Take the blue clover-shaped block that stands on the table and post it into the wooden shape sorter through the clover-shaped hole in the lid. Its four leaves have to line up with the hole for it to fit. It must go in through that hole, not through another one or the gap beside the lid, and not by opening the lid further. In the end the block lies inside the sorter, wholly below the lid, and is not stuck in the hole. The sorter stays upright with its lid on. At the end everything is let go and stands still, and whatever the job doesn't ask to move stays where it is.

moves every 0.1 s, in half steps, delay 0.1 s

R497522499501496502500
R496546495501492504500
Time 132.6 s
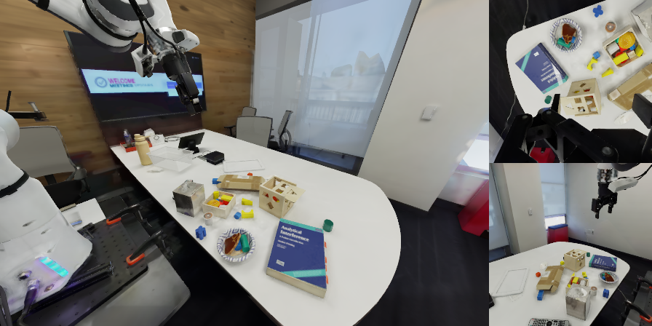C526 R462526381530595494451521585087e362444298

R491590492504486505493
R488624489506480506493
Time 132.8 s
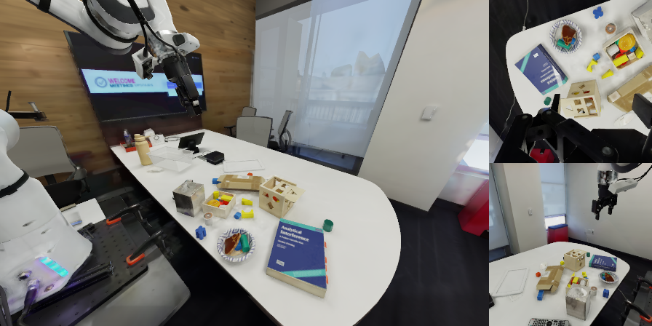C526 R462531381529595494449521584085e362443299

R485648486507476508491
R482656483508474510500
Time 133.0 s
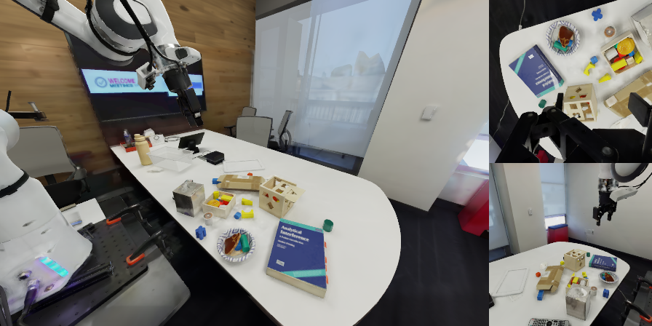C526 R461541380528596496445519581079e364443299

R480656486508472510492
R481654487508472510500
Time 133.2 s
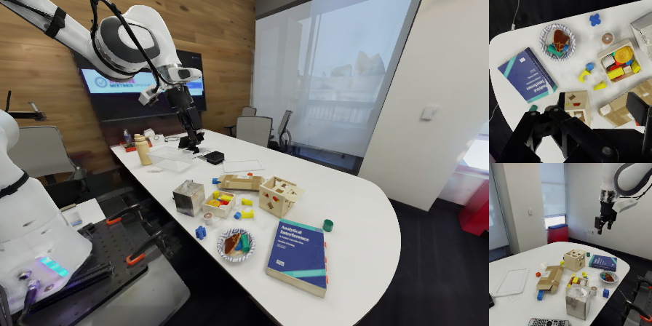C526 R460553378525597499440516578075e367442301

R483654487507472508492
R483654489507472508500
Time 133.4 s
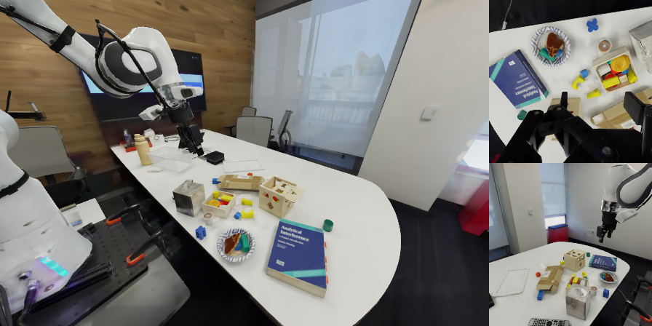C526 R458564377522597503434513574071e372441304

R485656488507472508492
R488656489507474508500
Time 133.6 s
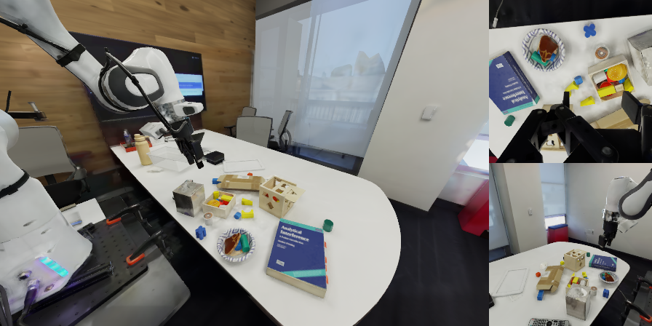C526 R457575376520598506430510570066e379441309

R490658489507474508492
R492660490505472509495
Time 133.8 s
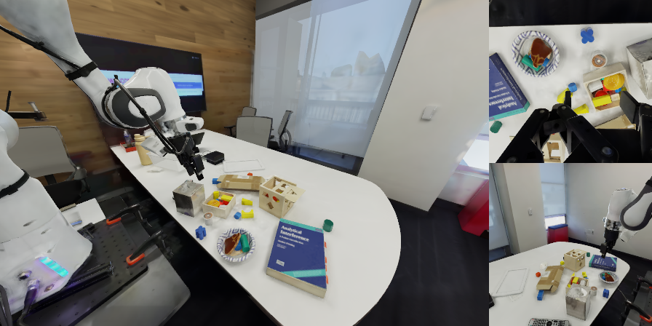C526 R456586375517598509425507566061e388441316

R493662492505472509495
R496664493505474509500
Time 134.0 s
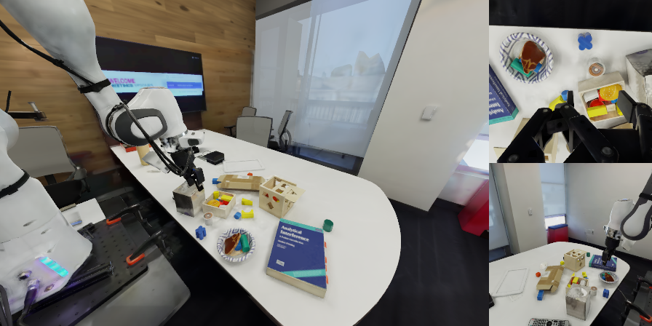C526 R454597374514598511421505561057e398443324

R500664494504476507500
R505662496506480506500
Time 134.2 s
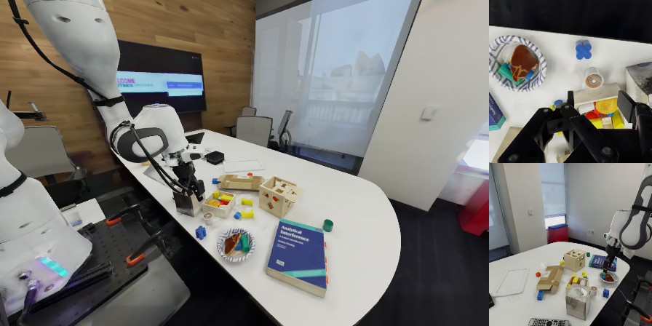C526 R453608372511599512417503556056e409449331

R507646502506486504500
R508630504503490503500
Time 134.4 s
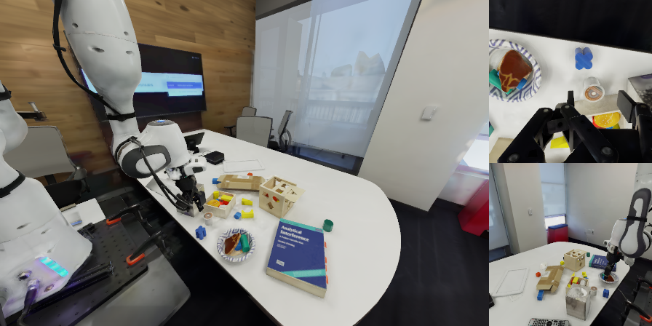C526 R452619372509599514415500553056e420456337

R510604503502494499500
R512580504
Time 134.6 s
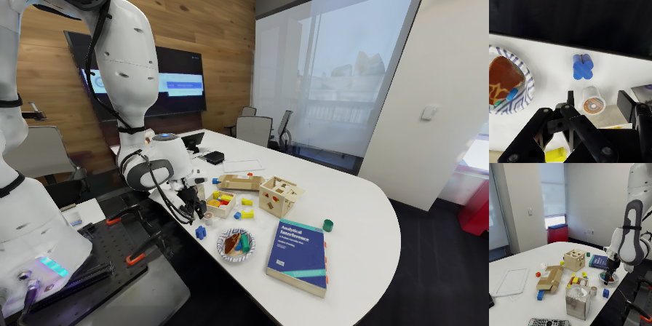C526 R451627372507599514415499552056e428463342

R514558504
R511542502
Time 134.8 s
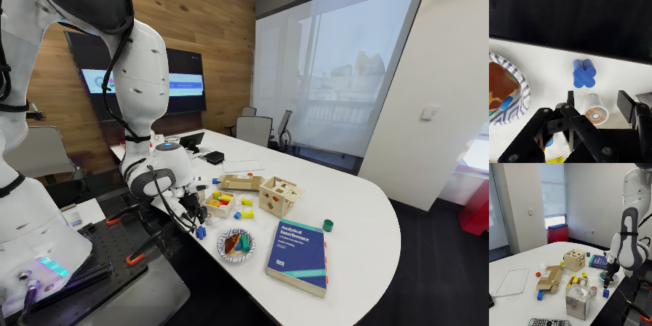C526 R452633372507599514415499552056e432468345

R511530502
R511522501
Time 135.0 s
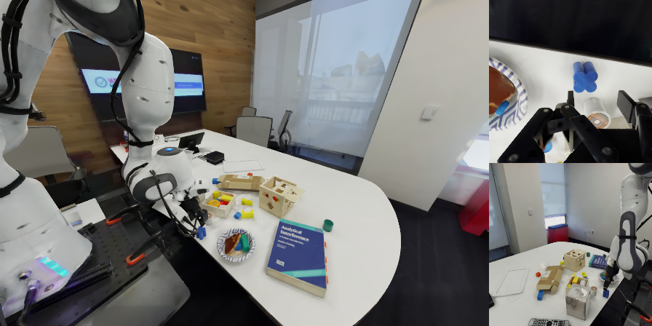C526 R452635372507599515415498552056e434471346

R511512501
R511506501
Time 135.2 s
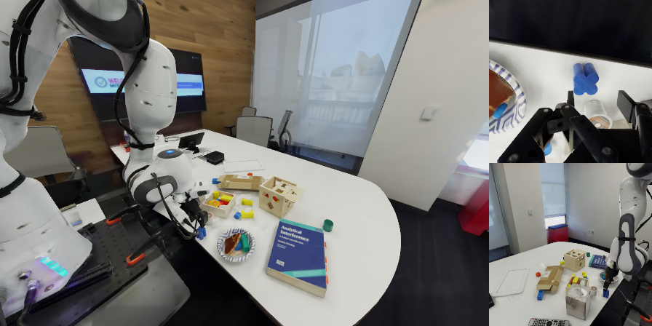C526 R452637372507599515414498552056e435473347

R512500498
R510498499
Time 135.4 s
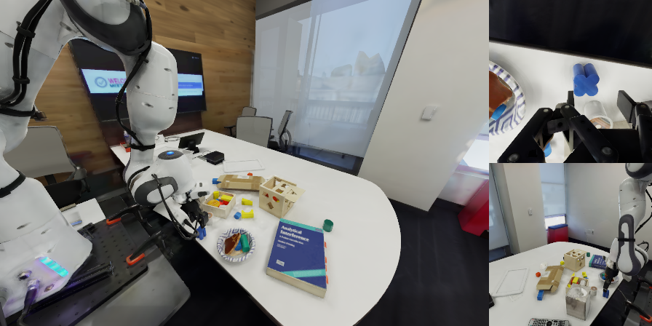C526 R452637372507599515414498552056e435473347

R510498499
R510498499
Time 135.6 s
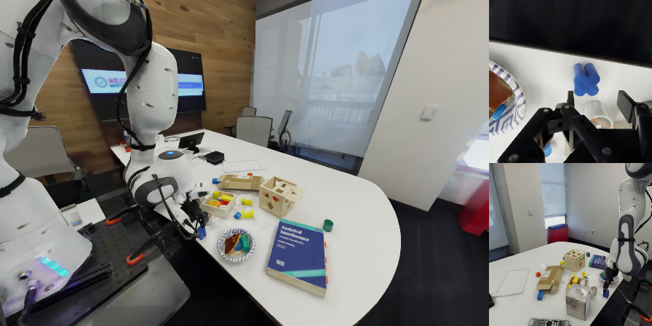C526 R452637372508599515414499552056e435473347

R508498497
R504500499
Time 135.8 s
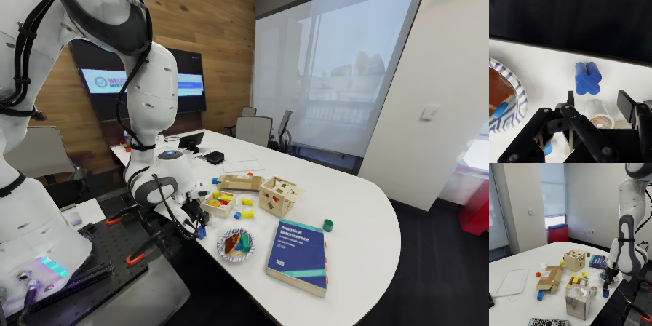C526 R453637372508599515414500551056e435473348

hold
hold
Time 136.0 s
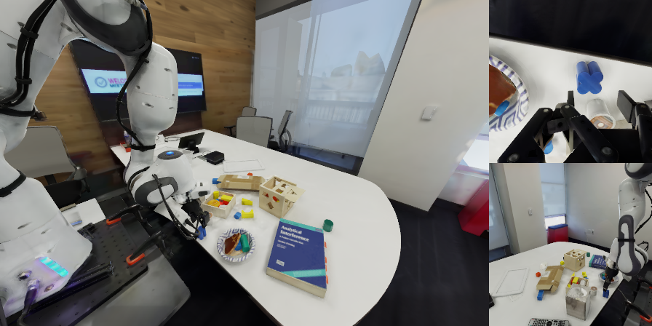C526 R453637372509598515414500551056e435473348

hold
hold
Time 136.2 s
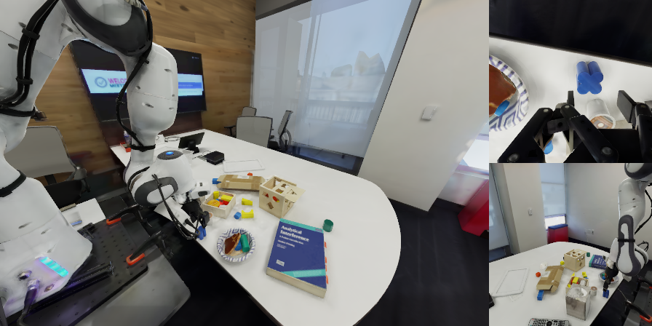C526 R453637372509598515414500551056e435474348

hold
R502510495
R504522492
R504532492
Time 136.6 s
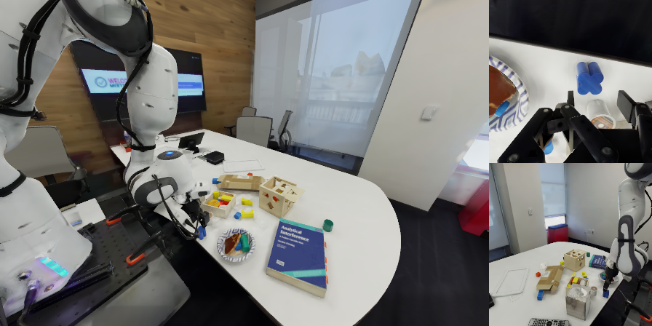C526 R453637372509598515414501551056e435474349

R502538495
R502538499
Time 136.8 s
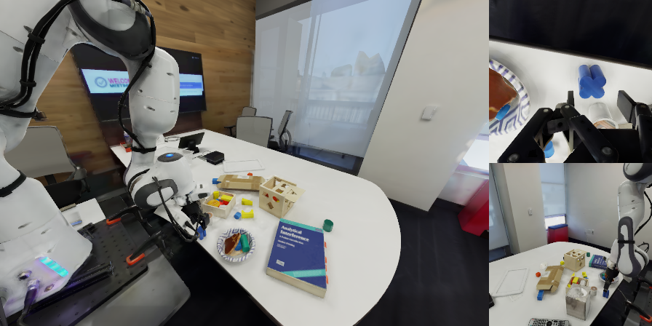C526 R453640371509599514414501551056e437476349

R501528502
R503524503
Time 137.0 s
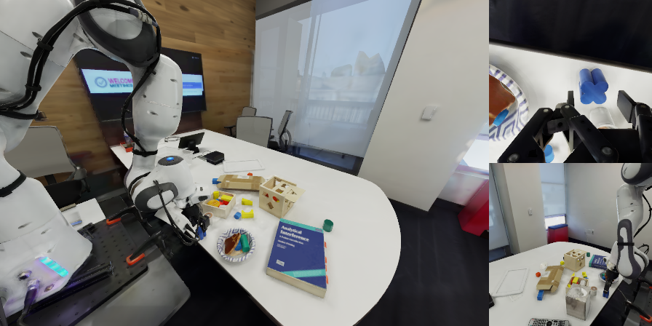C526 R453642371509599514414500551056e438479350

R503520503
R503520503
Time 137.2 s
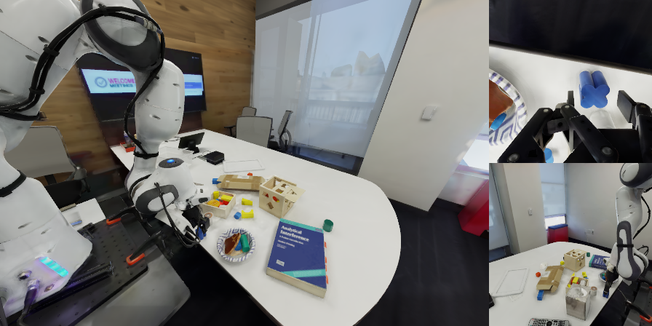C526 R453644371509599515414500551056e439480351

R501514504
R501514502
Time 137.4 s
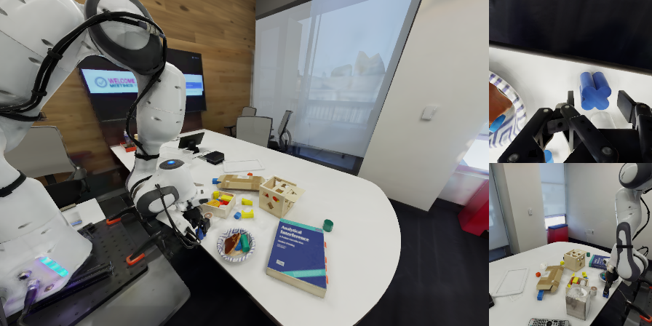C526 R453645371509599515414500551056e439482351

R501514502
R501512502
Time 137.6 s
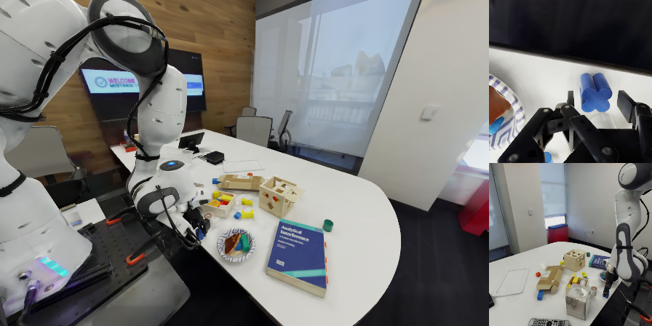C526 R453646371509599515414500551056e440483351

R501510502
R501506502501498502492e508506493
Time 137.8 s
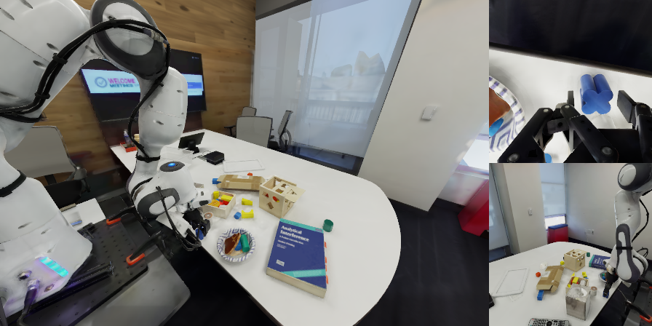C526 R453646371509599515414500551056e440483352

R501502504501498502492e508504493
R501500504501500502494
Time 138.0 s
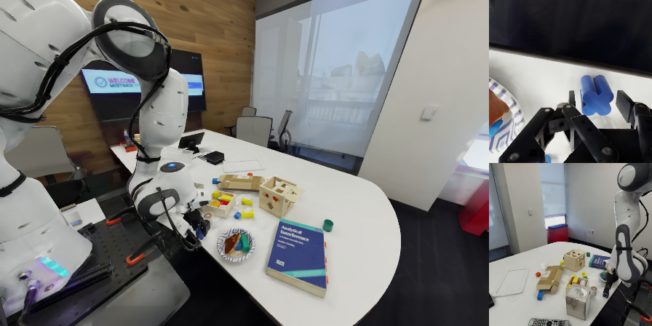C526 R453647371509599515413501550048e440484352

hold
hold
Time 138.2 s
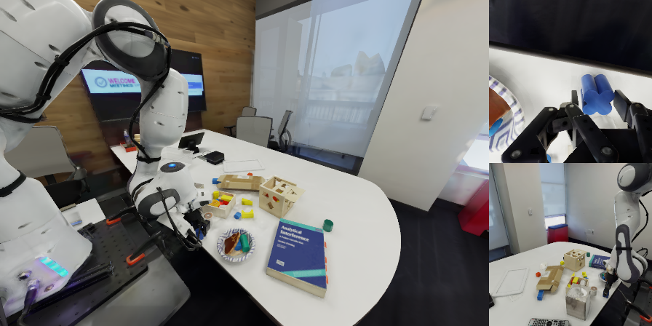C526 R454647371509598515414501550048e440484352

hold
hold
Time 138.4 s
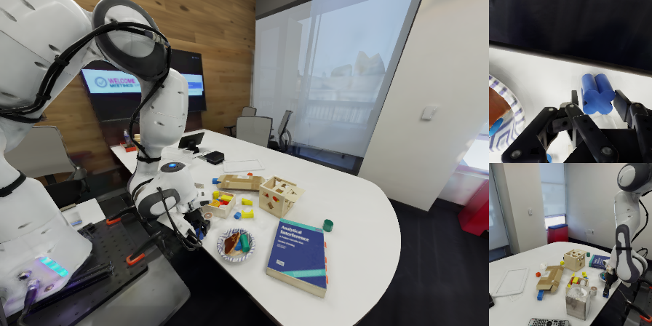C526 R454647371509598515414501550048e440484352

hold
hold
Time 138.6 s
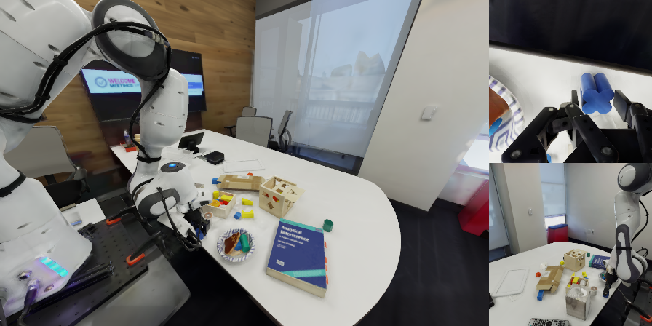C526 R454646371509598515414500551048e441484351

hold
R497502499500500500460
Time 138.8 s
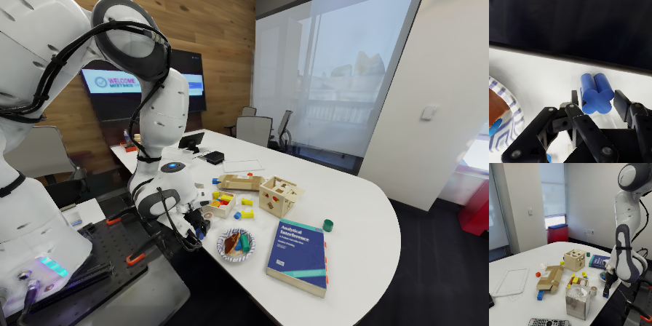C526 R454647371509598515414500551048e441484351

R499500498500500500460
R499500498500500500460
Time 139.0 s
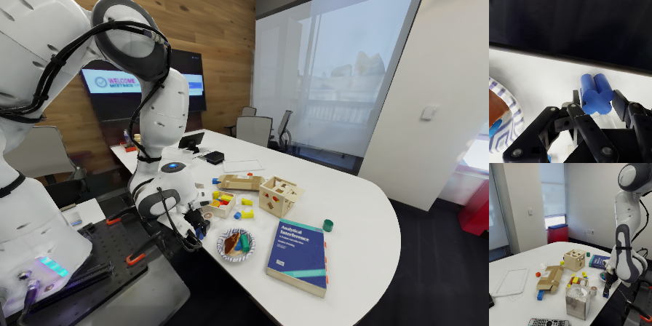C526 R453647371508598515414500551035e441484351

R499500498500500500464
R499500498500500500465
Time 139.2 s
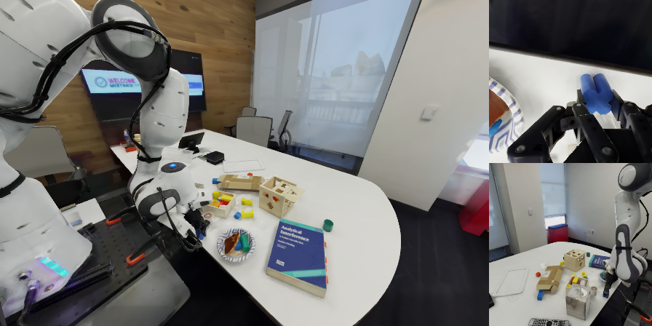C526 R454647371508598515414500551035e441484351

R499500498500500500465
hold
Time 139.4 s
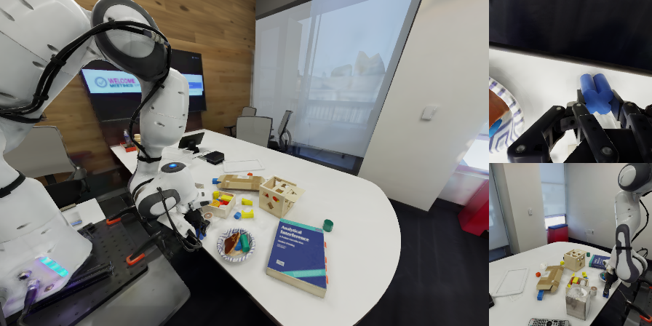C526 R454647371508598515414500551035e441484351

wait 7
R499478498
R499454498
R499410498
R498366501
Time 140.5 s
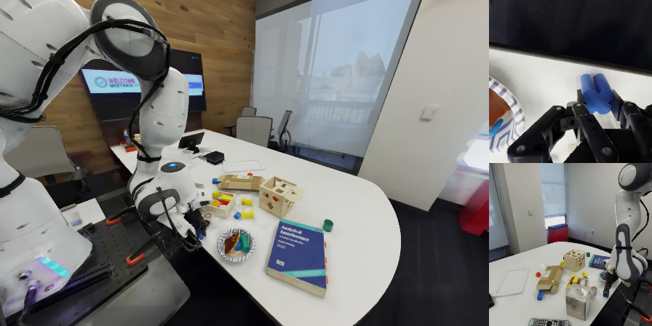C526 R454645371509598515414500551035e440481349

R504334505
R507316508
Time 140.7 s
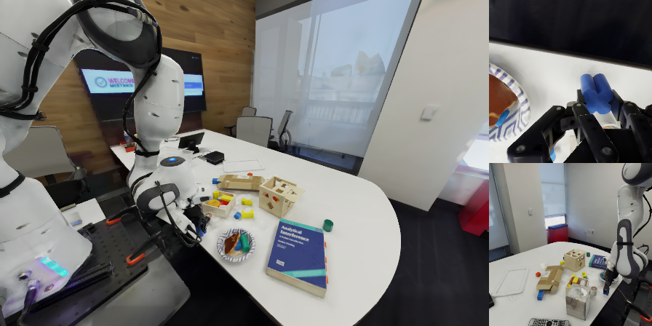C526 R455637372508598515414500551035e436473345

R534324518500502500490
R558340527499506498490
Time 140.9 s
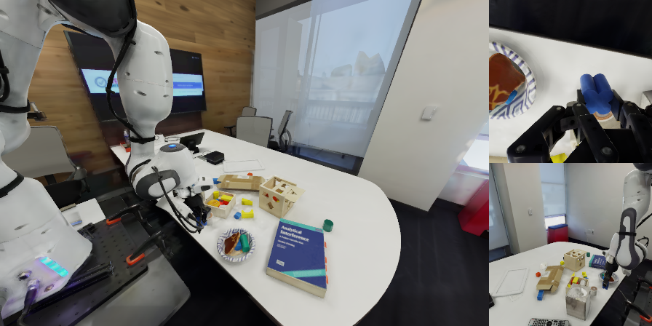C526 R457625374508598516413499550035e429463338

R587374538499510498490
R605404549499512498490
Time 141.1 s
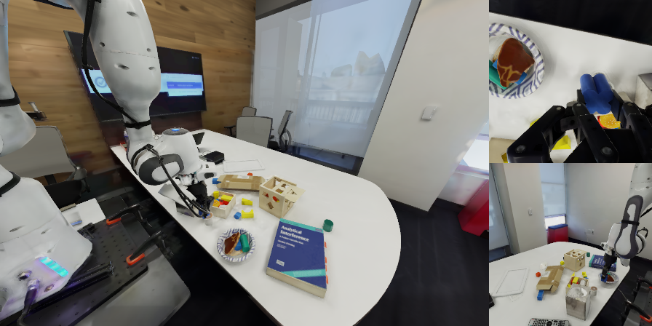C526 R462615376508598515414499551035e423456332

R623436562500512500490
R631458574500512500490
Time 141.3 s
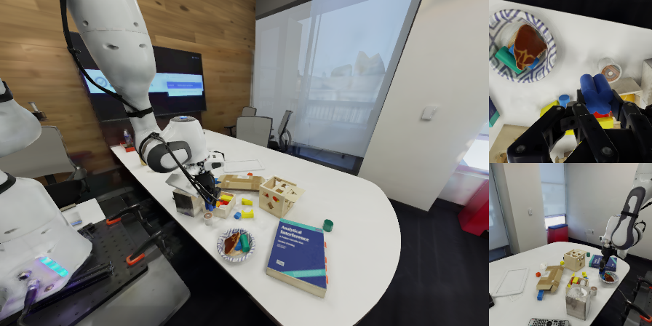C526 R471609378509598515415500553035e421453328

R635474581501512502490
R637486586501514502490
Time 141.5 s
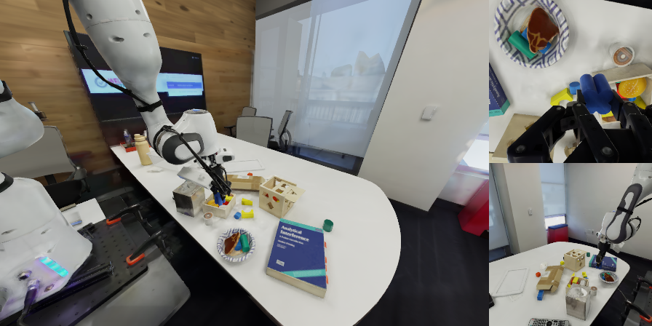C526 R481605382510598514416501554035e422454328

R639494590501514504490
R642498593503514503490
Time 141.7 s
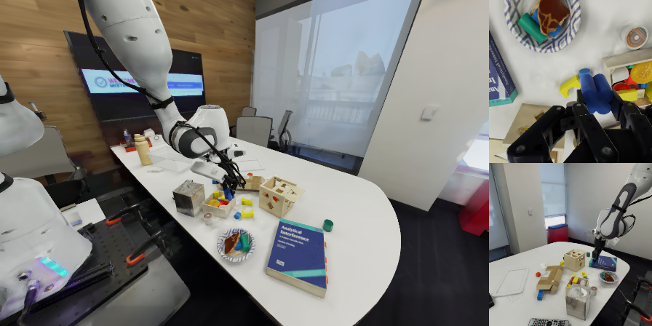C526 R490604387511599514417501556035e426456329

R642502595503514501490
R642504595503514501490
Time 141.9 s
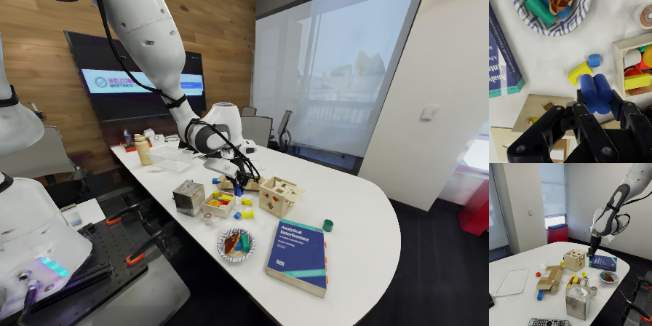C526 R501603391511598514418501558035e430460330

R643506597501514502490
R645508596501514502490
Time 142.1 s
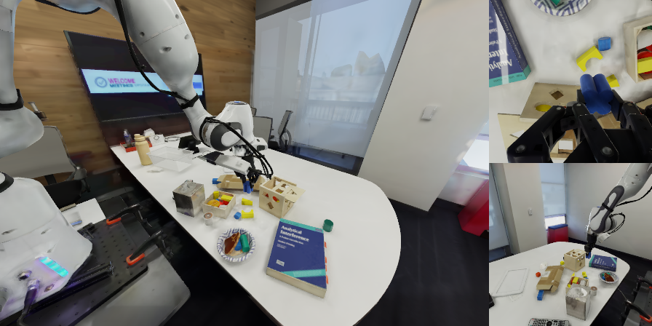C526 R510602396511598514420500560035e434464332

R647510596500516500490
R647512598500516500490
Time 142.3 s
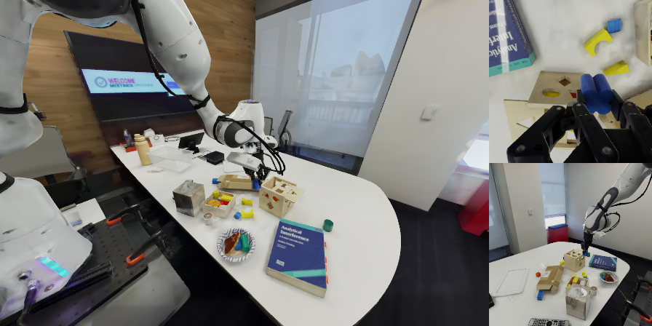C526 R520602401511598514421500561035e439470334

R645518596498514501490
R642522595498512501490
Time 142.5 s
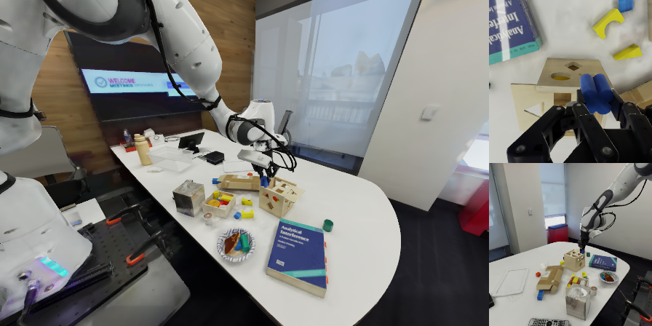C526 R530601406511598514423500563035e443476337

R627526588500510500490
R612530580499508498490
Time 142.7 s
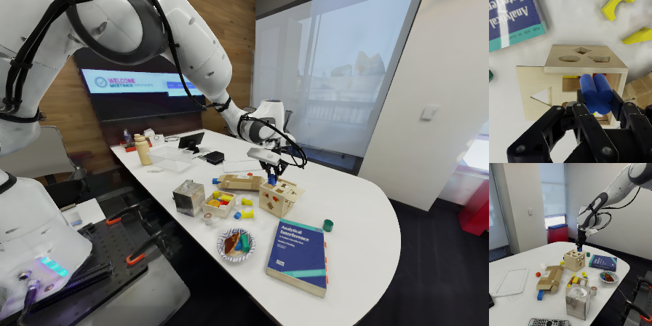C526 R539602411510599513424499565035e447484340

R587532568499506498490
R571530558
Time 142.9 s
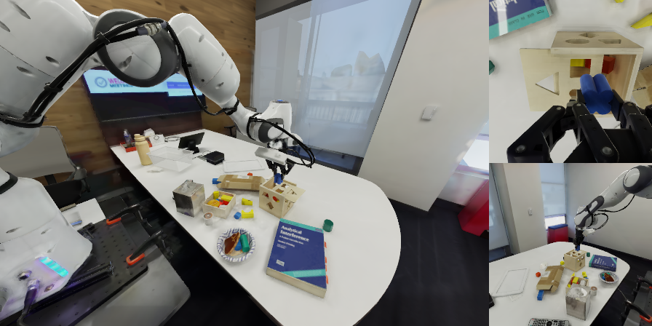C526 R546604414510599514425499566035e450492343

R554526551
R541522545
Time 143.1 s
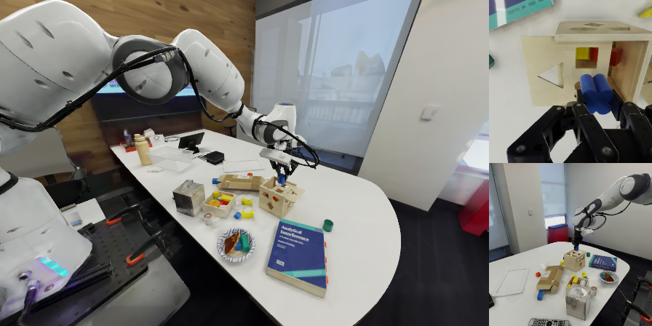C526 R550606416510599514425499567035e451498344

R531518540
R522514535
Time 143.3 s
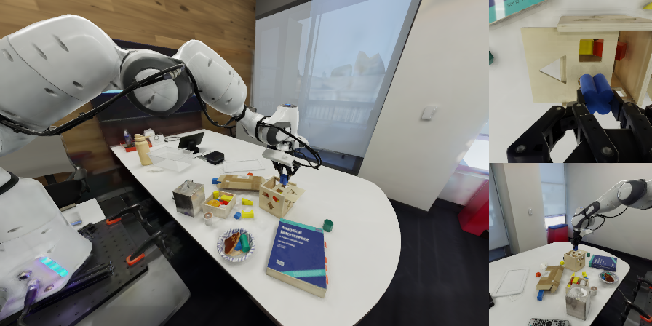C526 R552607418510599514426498567035e452503346

R515510531
R509506526
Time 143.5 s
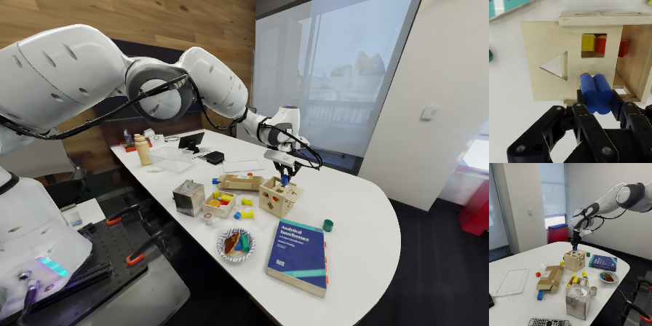C526 R554608418510598514426498567035e452505346

R504502524
R501500521
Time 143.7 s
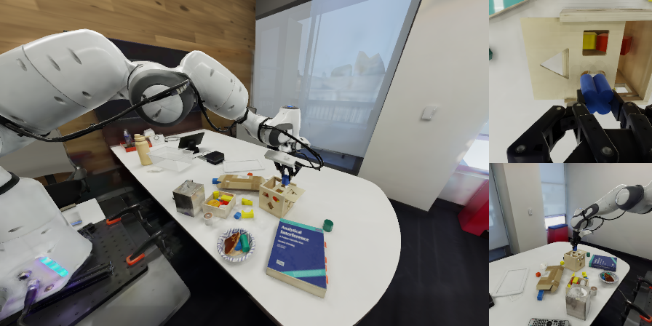C526 R554608419511598514426498567035e453507347

R498500520
R496500518
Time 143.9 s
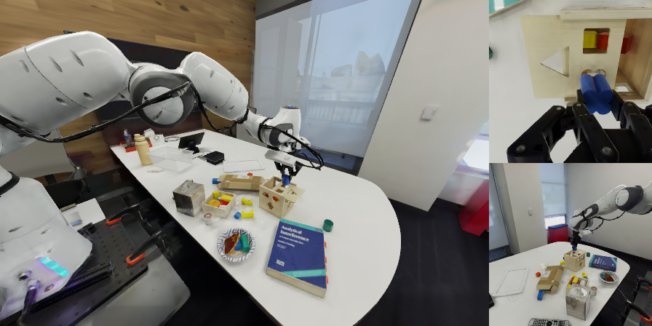C526 R555608420511598514426499567035e452507348

R498502513
R499502504
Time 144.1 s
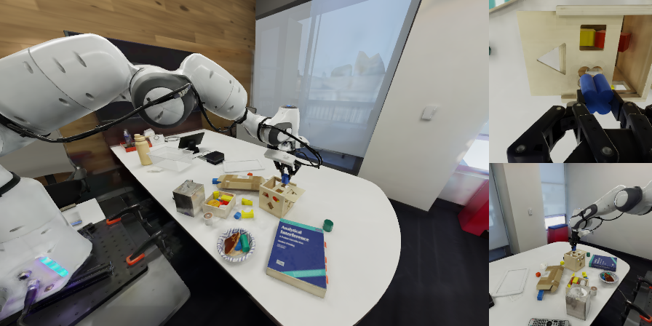C526 R554608422511598513425500566035e452508349

hold
R502502493
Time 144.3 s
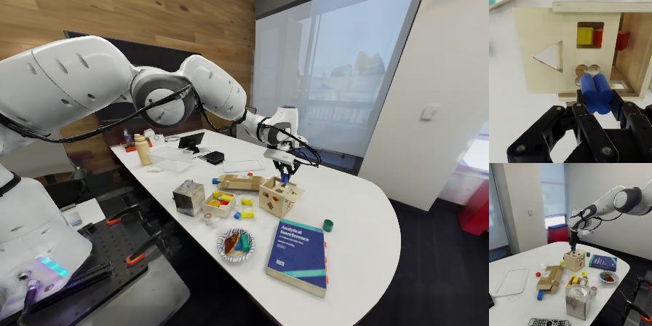C526 R554608422512598513425500566035e452509349

R501500496
hold
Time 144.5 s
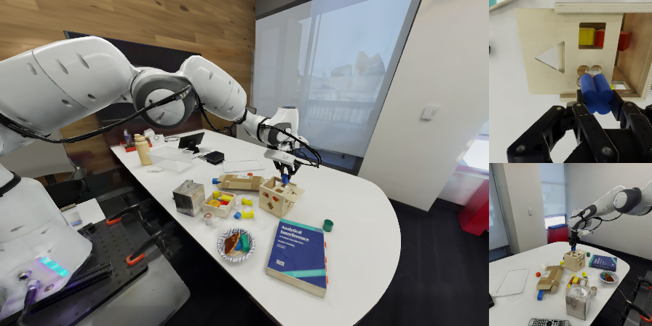C526 R554609421512599513425501566035e452509349

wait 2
R499508498
R499516496
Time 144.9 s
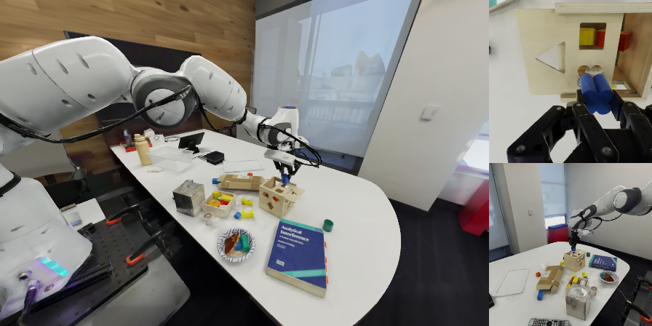C526 R554609421512599513425500566035e452509349

R499516496
R499518498
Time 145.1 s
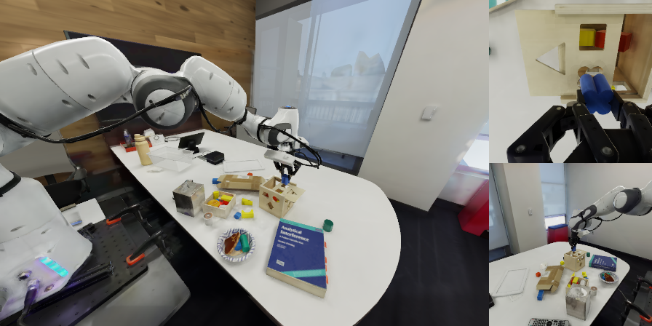C526 R554610421511599512425500567035e452509349

R500516500
R501514502
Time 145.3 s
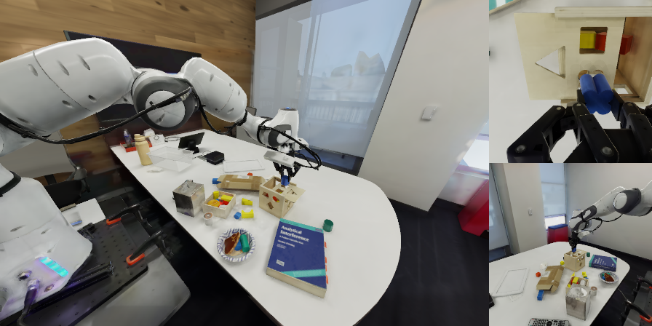C526 R554611420511599512425500567035e452510349

R503512503
R505510502
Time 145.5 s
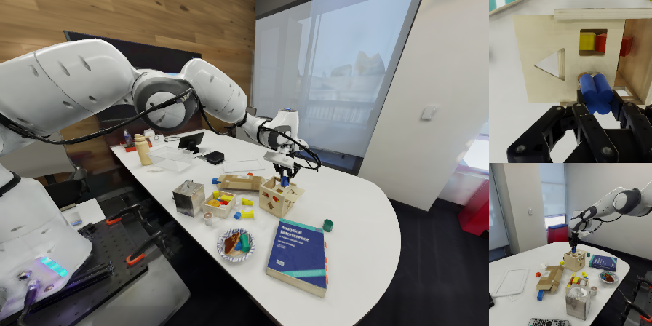C526 R553612420510599512425500567035e452510349

R506508504
R506506504
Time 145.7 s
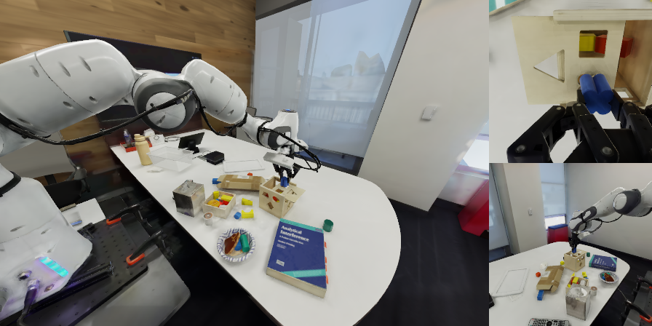C526 R553612420510599512425500567035e452510349

R508506504
R508506506
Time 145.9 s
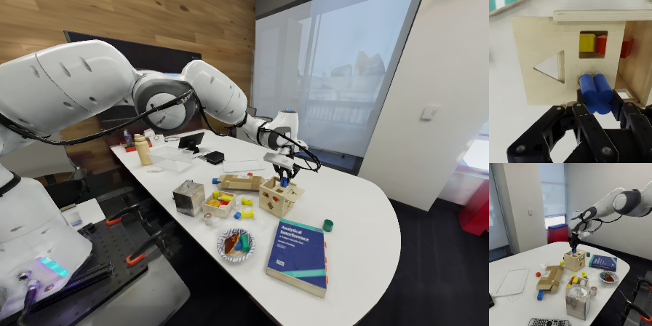C526 R553613420510599512425500567035e452511349

R508506506
R508506506
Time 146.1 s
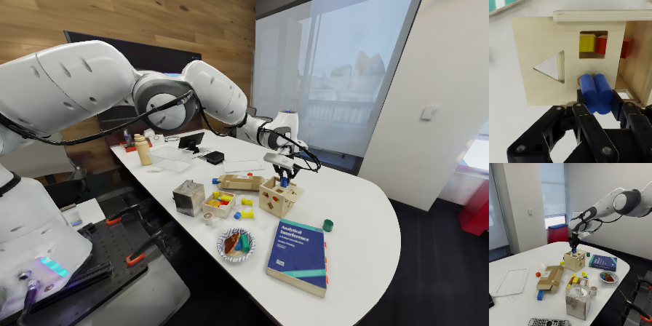C526 R553613420510599512426500567035e452511349

R506504506
R506504506
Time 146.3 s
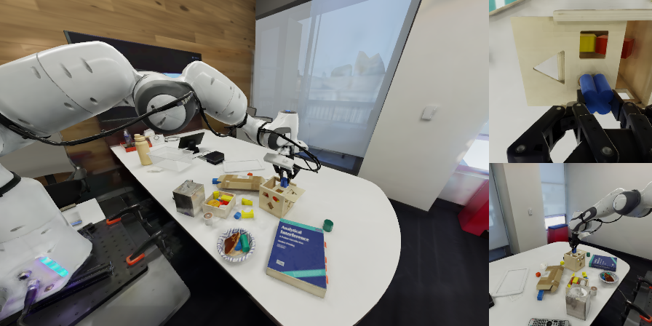C526 R553613420510599512426500567035e452511349

R506504506
R506504506
R506504506
R506504504
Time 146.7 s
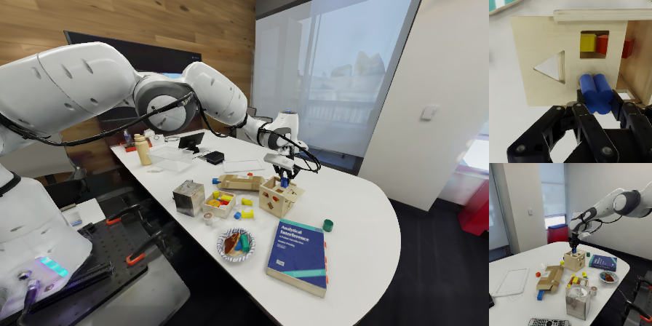C526 R554614420511599512426500567035e452512349

R504504505
R501504504
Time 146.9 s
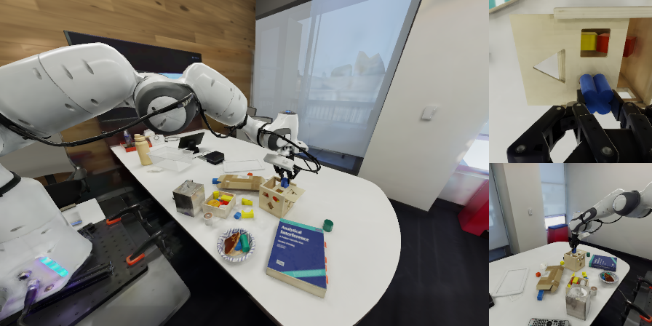C526 R554614421511599513426500567035e452512349

R501504502
R498506501
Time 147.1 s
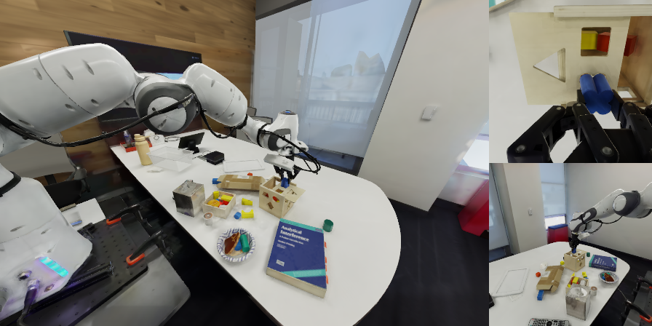C526 R554614421511599513426500567035e452512349

R498504501
hold
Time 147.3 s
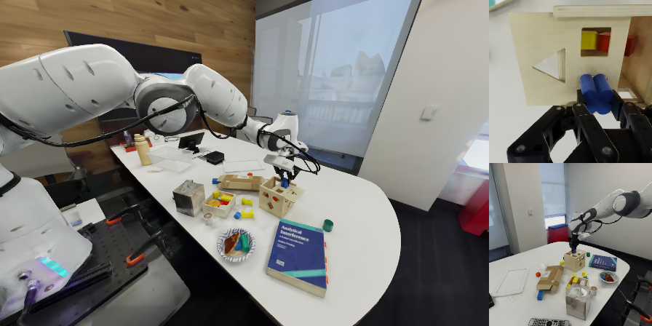C526 R554615421512598513426500567035e452512349

hold
hold
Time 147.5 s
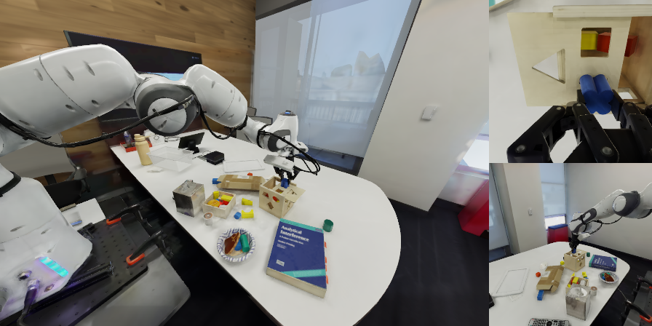C526 R554615421511598513426500567035e452513349

hold
R500502500
R500504500
R500508500
R500510500
R502512499
R502512499
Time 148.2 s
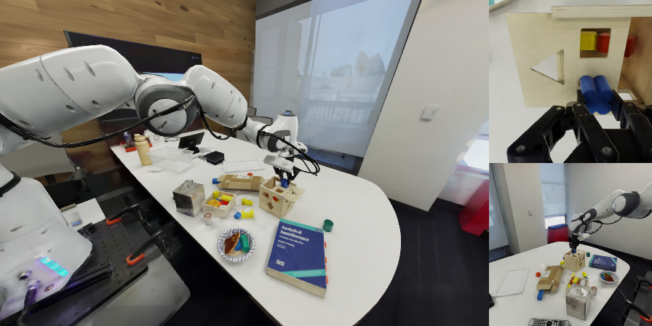C526 R554616421511599513426500567035e452513349

R502512499
R502510499
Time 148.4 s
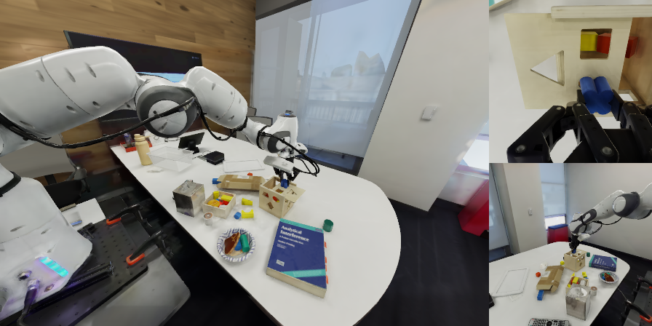C526 R554616421511599513426500567035e452514349

R502508499
R502506499
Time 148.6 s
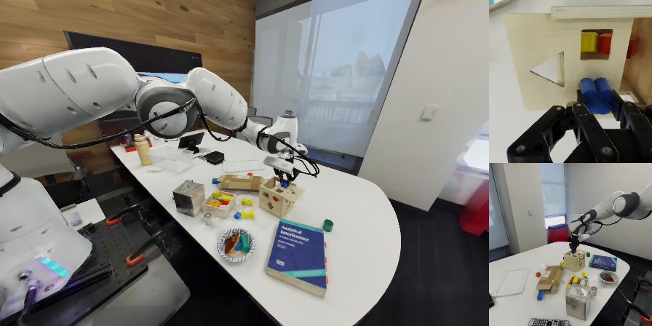C526 R554617421511598513426500567035e452514349

R503504501500498500518
R503502501500498500518
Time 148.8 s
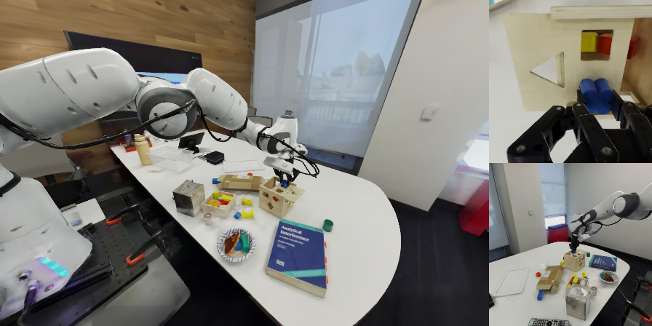C526 R554617421511598513426500567035e452514349

R500502500500498500518
R500500500500498500511
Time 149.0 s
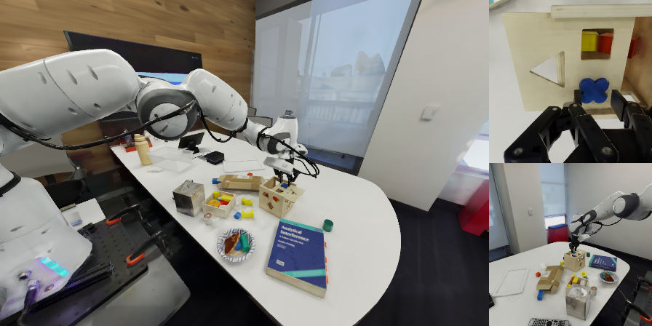C526 R554617421511598513426499567051e452515349

hold
hold
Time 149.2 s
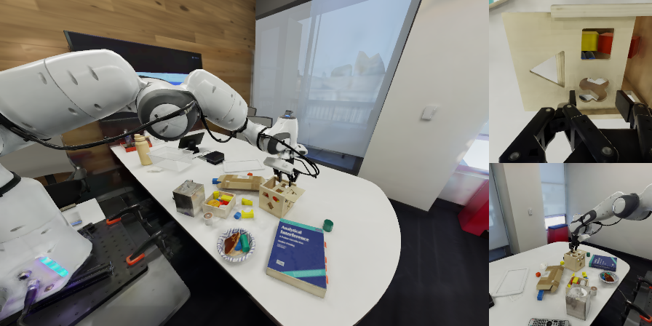C526 R554617421511598513426499567053e452515349

hold
hold
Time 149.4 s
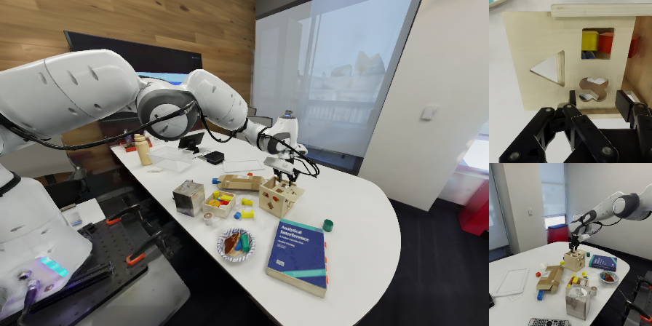C526 R554617421511598513426500567053e452515349

hold
hold
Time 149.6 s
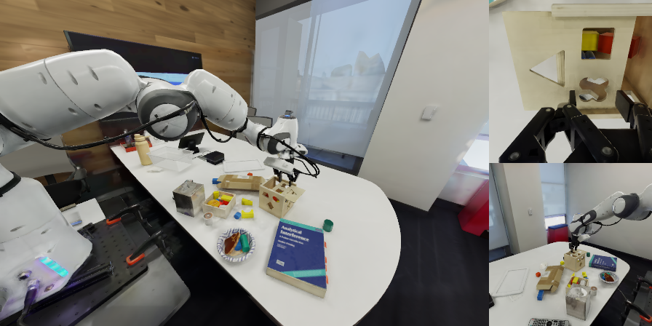C526 R554617421511598513425500566053e452515349

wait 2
R499486498
R499470498
R491436492
R483404487
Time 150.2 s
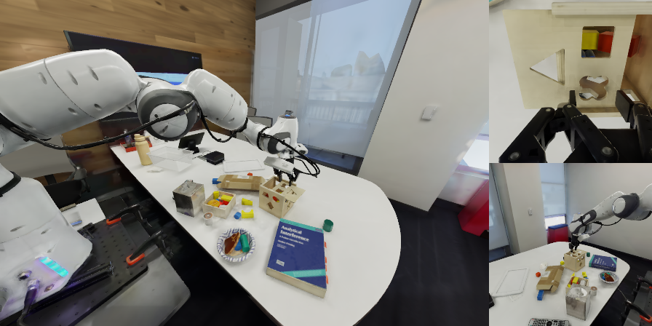C526 R555616422512598514425500566053e452514349

R469386479
R459378472
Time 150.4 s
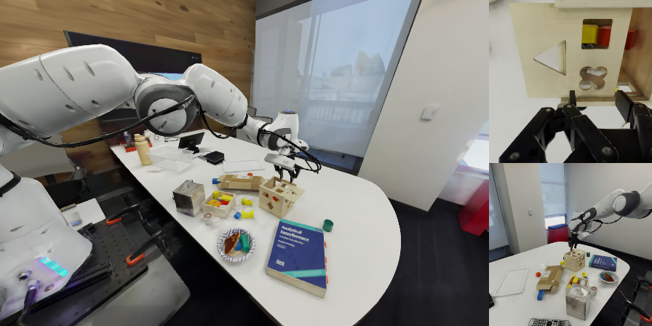C526 R556609422514598515425500566053e452509349

R452396466496500506500
R450418464496502506500
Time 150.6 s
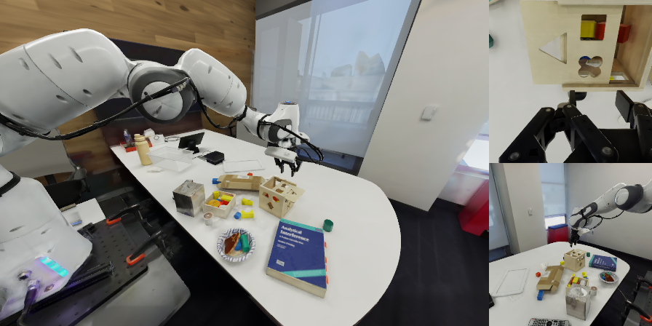C526 R555600422515598515425501566053e451502347

R450446466494502508500
R454466469496502508500
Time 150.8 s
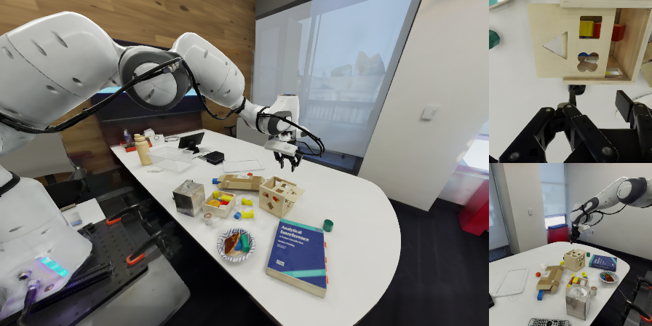C526 R554595421515598515424501565053e450497346

R462482475496504508500
R467490477496504508500
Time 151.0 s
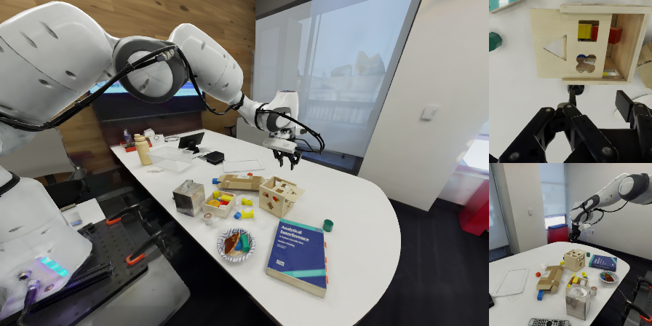C526 R553593420514598514424501565053e449495346

R472492480498504507500
R475492483498504507500
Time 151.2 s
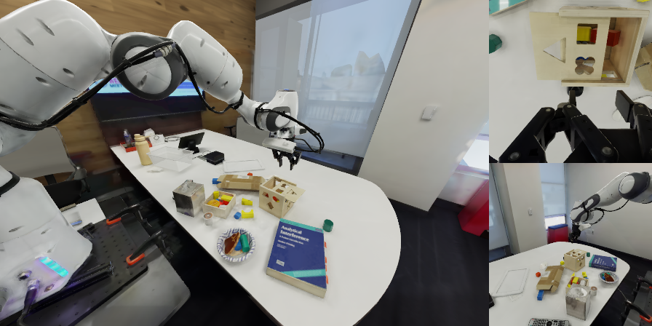C526 R552594420514598514424501565053e449494346

R477490482498504507500
R478490484498504505500
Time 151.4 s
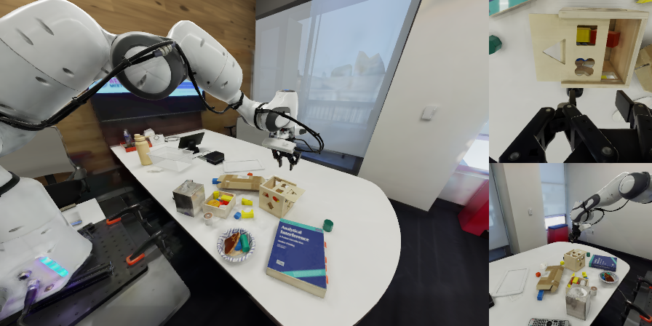C526 R552594419513598514424501565053e449493345

R478490486499504504500
R482494489499504504500
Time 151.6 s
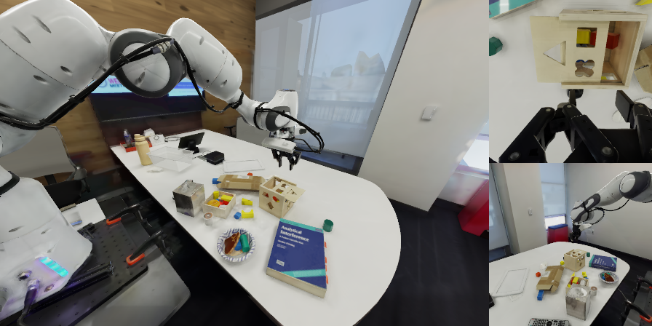C526 R551593418513598514424501565053e449492345

R487498494
R493500498
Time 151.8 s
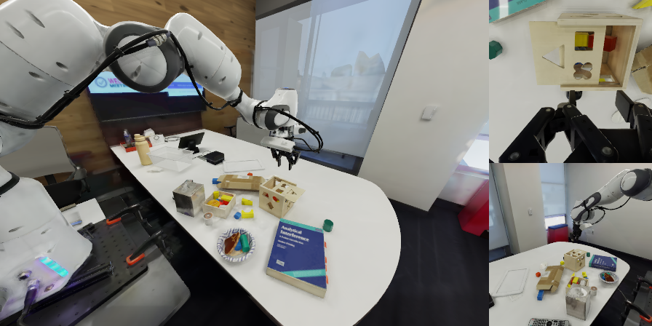C526 R549592417512598513425500566053e448490344

hold
R503504503
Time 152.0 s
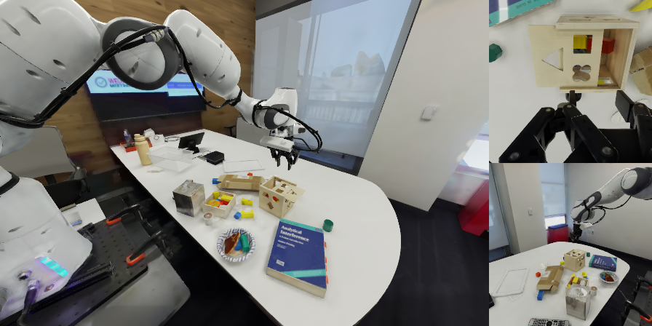C526 R549592417511599513425500566053e448490344

R505504502
R505502502
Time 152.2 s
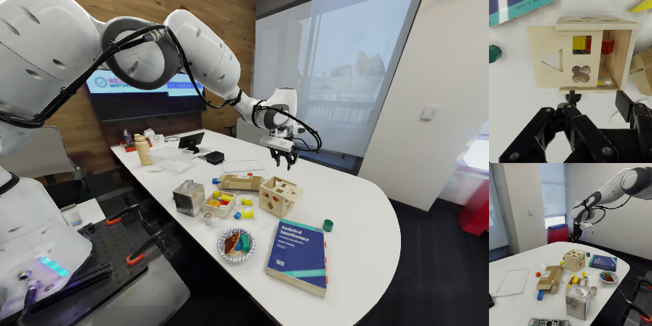C526 R549592417511599513425500566053e448490344

R506502504
R506502504
R506502504
R506502504
R506502504
R506502504
R506502504
R505502502
R505502502
R503502503
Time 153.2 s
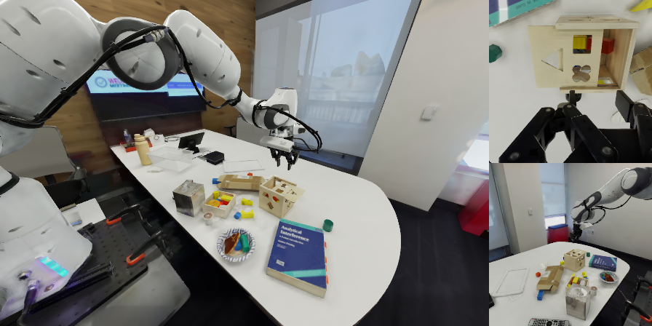C526 R549592417511598513425500566053e448490344

hold
hold
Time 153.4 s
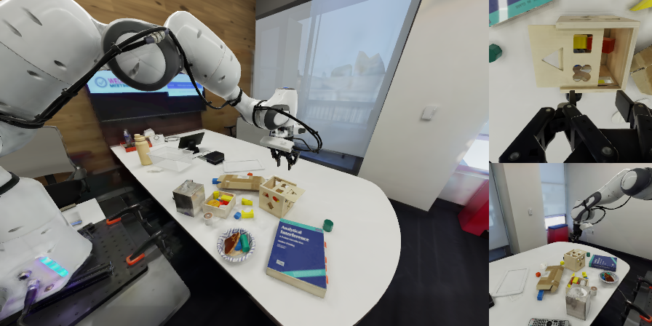C526 R549592417511598513425500567053e448490344

hold
hold
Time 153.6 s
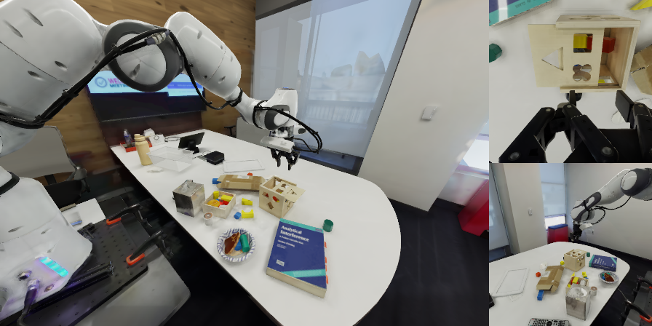C526 R549593418511598513425500567053e448490344

hold
hold
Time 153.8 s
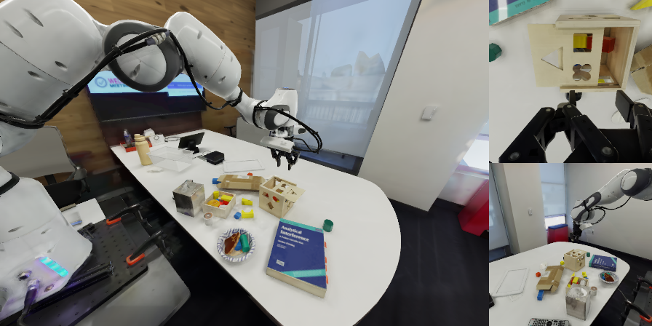C526 R549592418511598513425500567053e448491344

hold
hold
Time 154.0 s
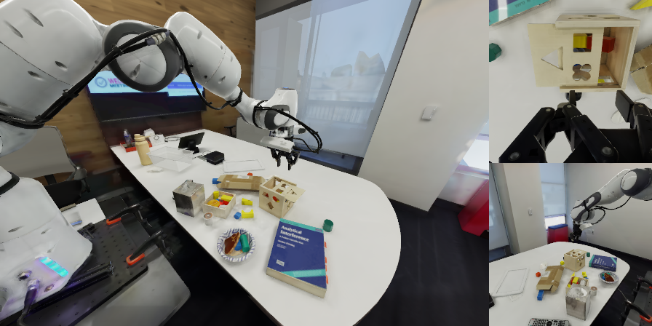C526 R549592418511598513425500567053e448491344

hold
hold
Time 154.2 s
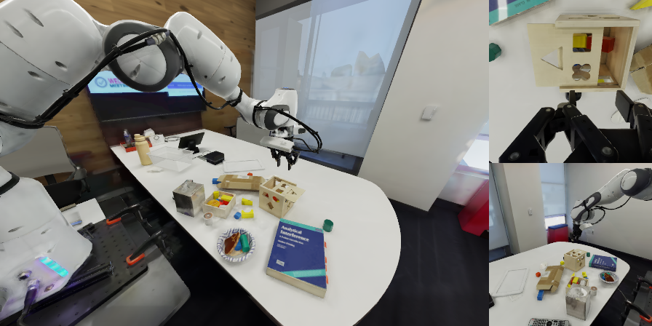C526 R549592418511598513425500566053e448491344

hold
hold
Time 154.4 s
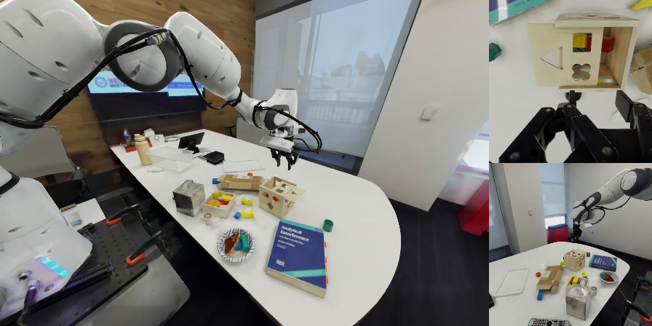C526 R549592418511598513425500566053e448491344

hold
hold
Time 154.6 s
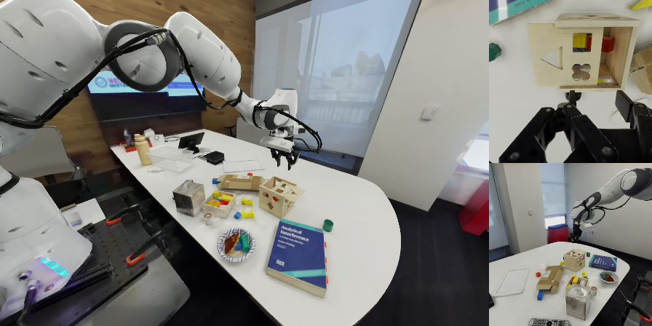C526 R549592418511598513425500566053e448491344

hold
hold
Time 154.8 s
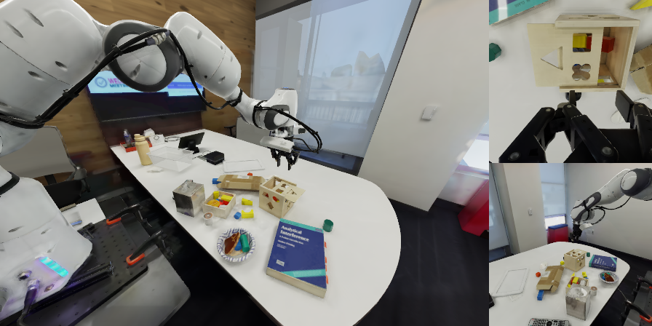C526 R549592418511598513425500566053e448491344

done
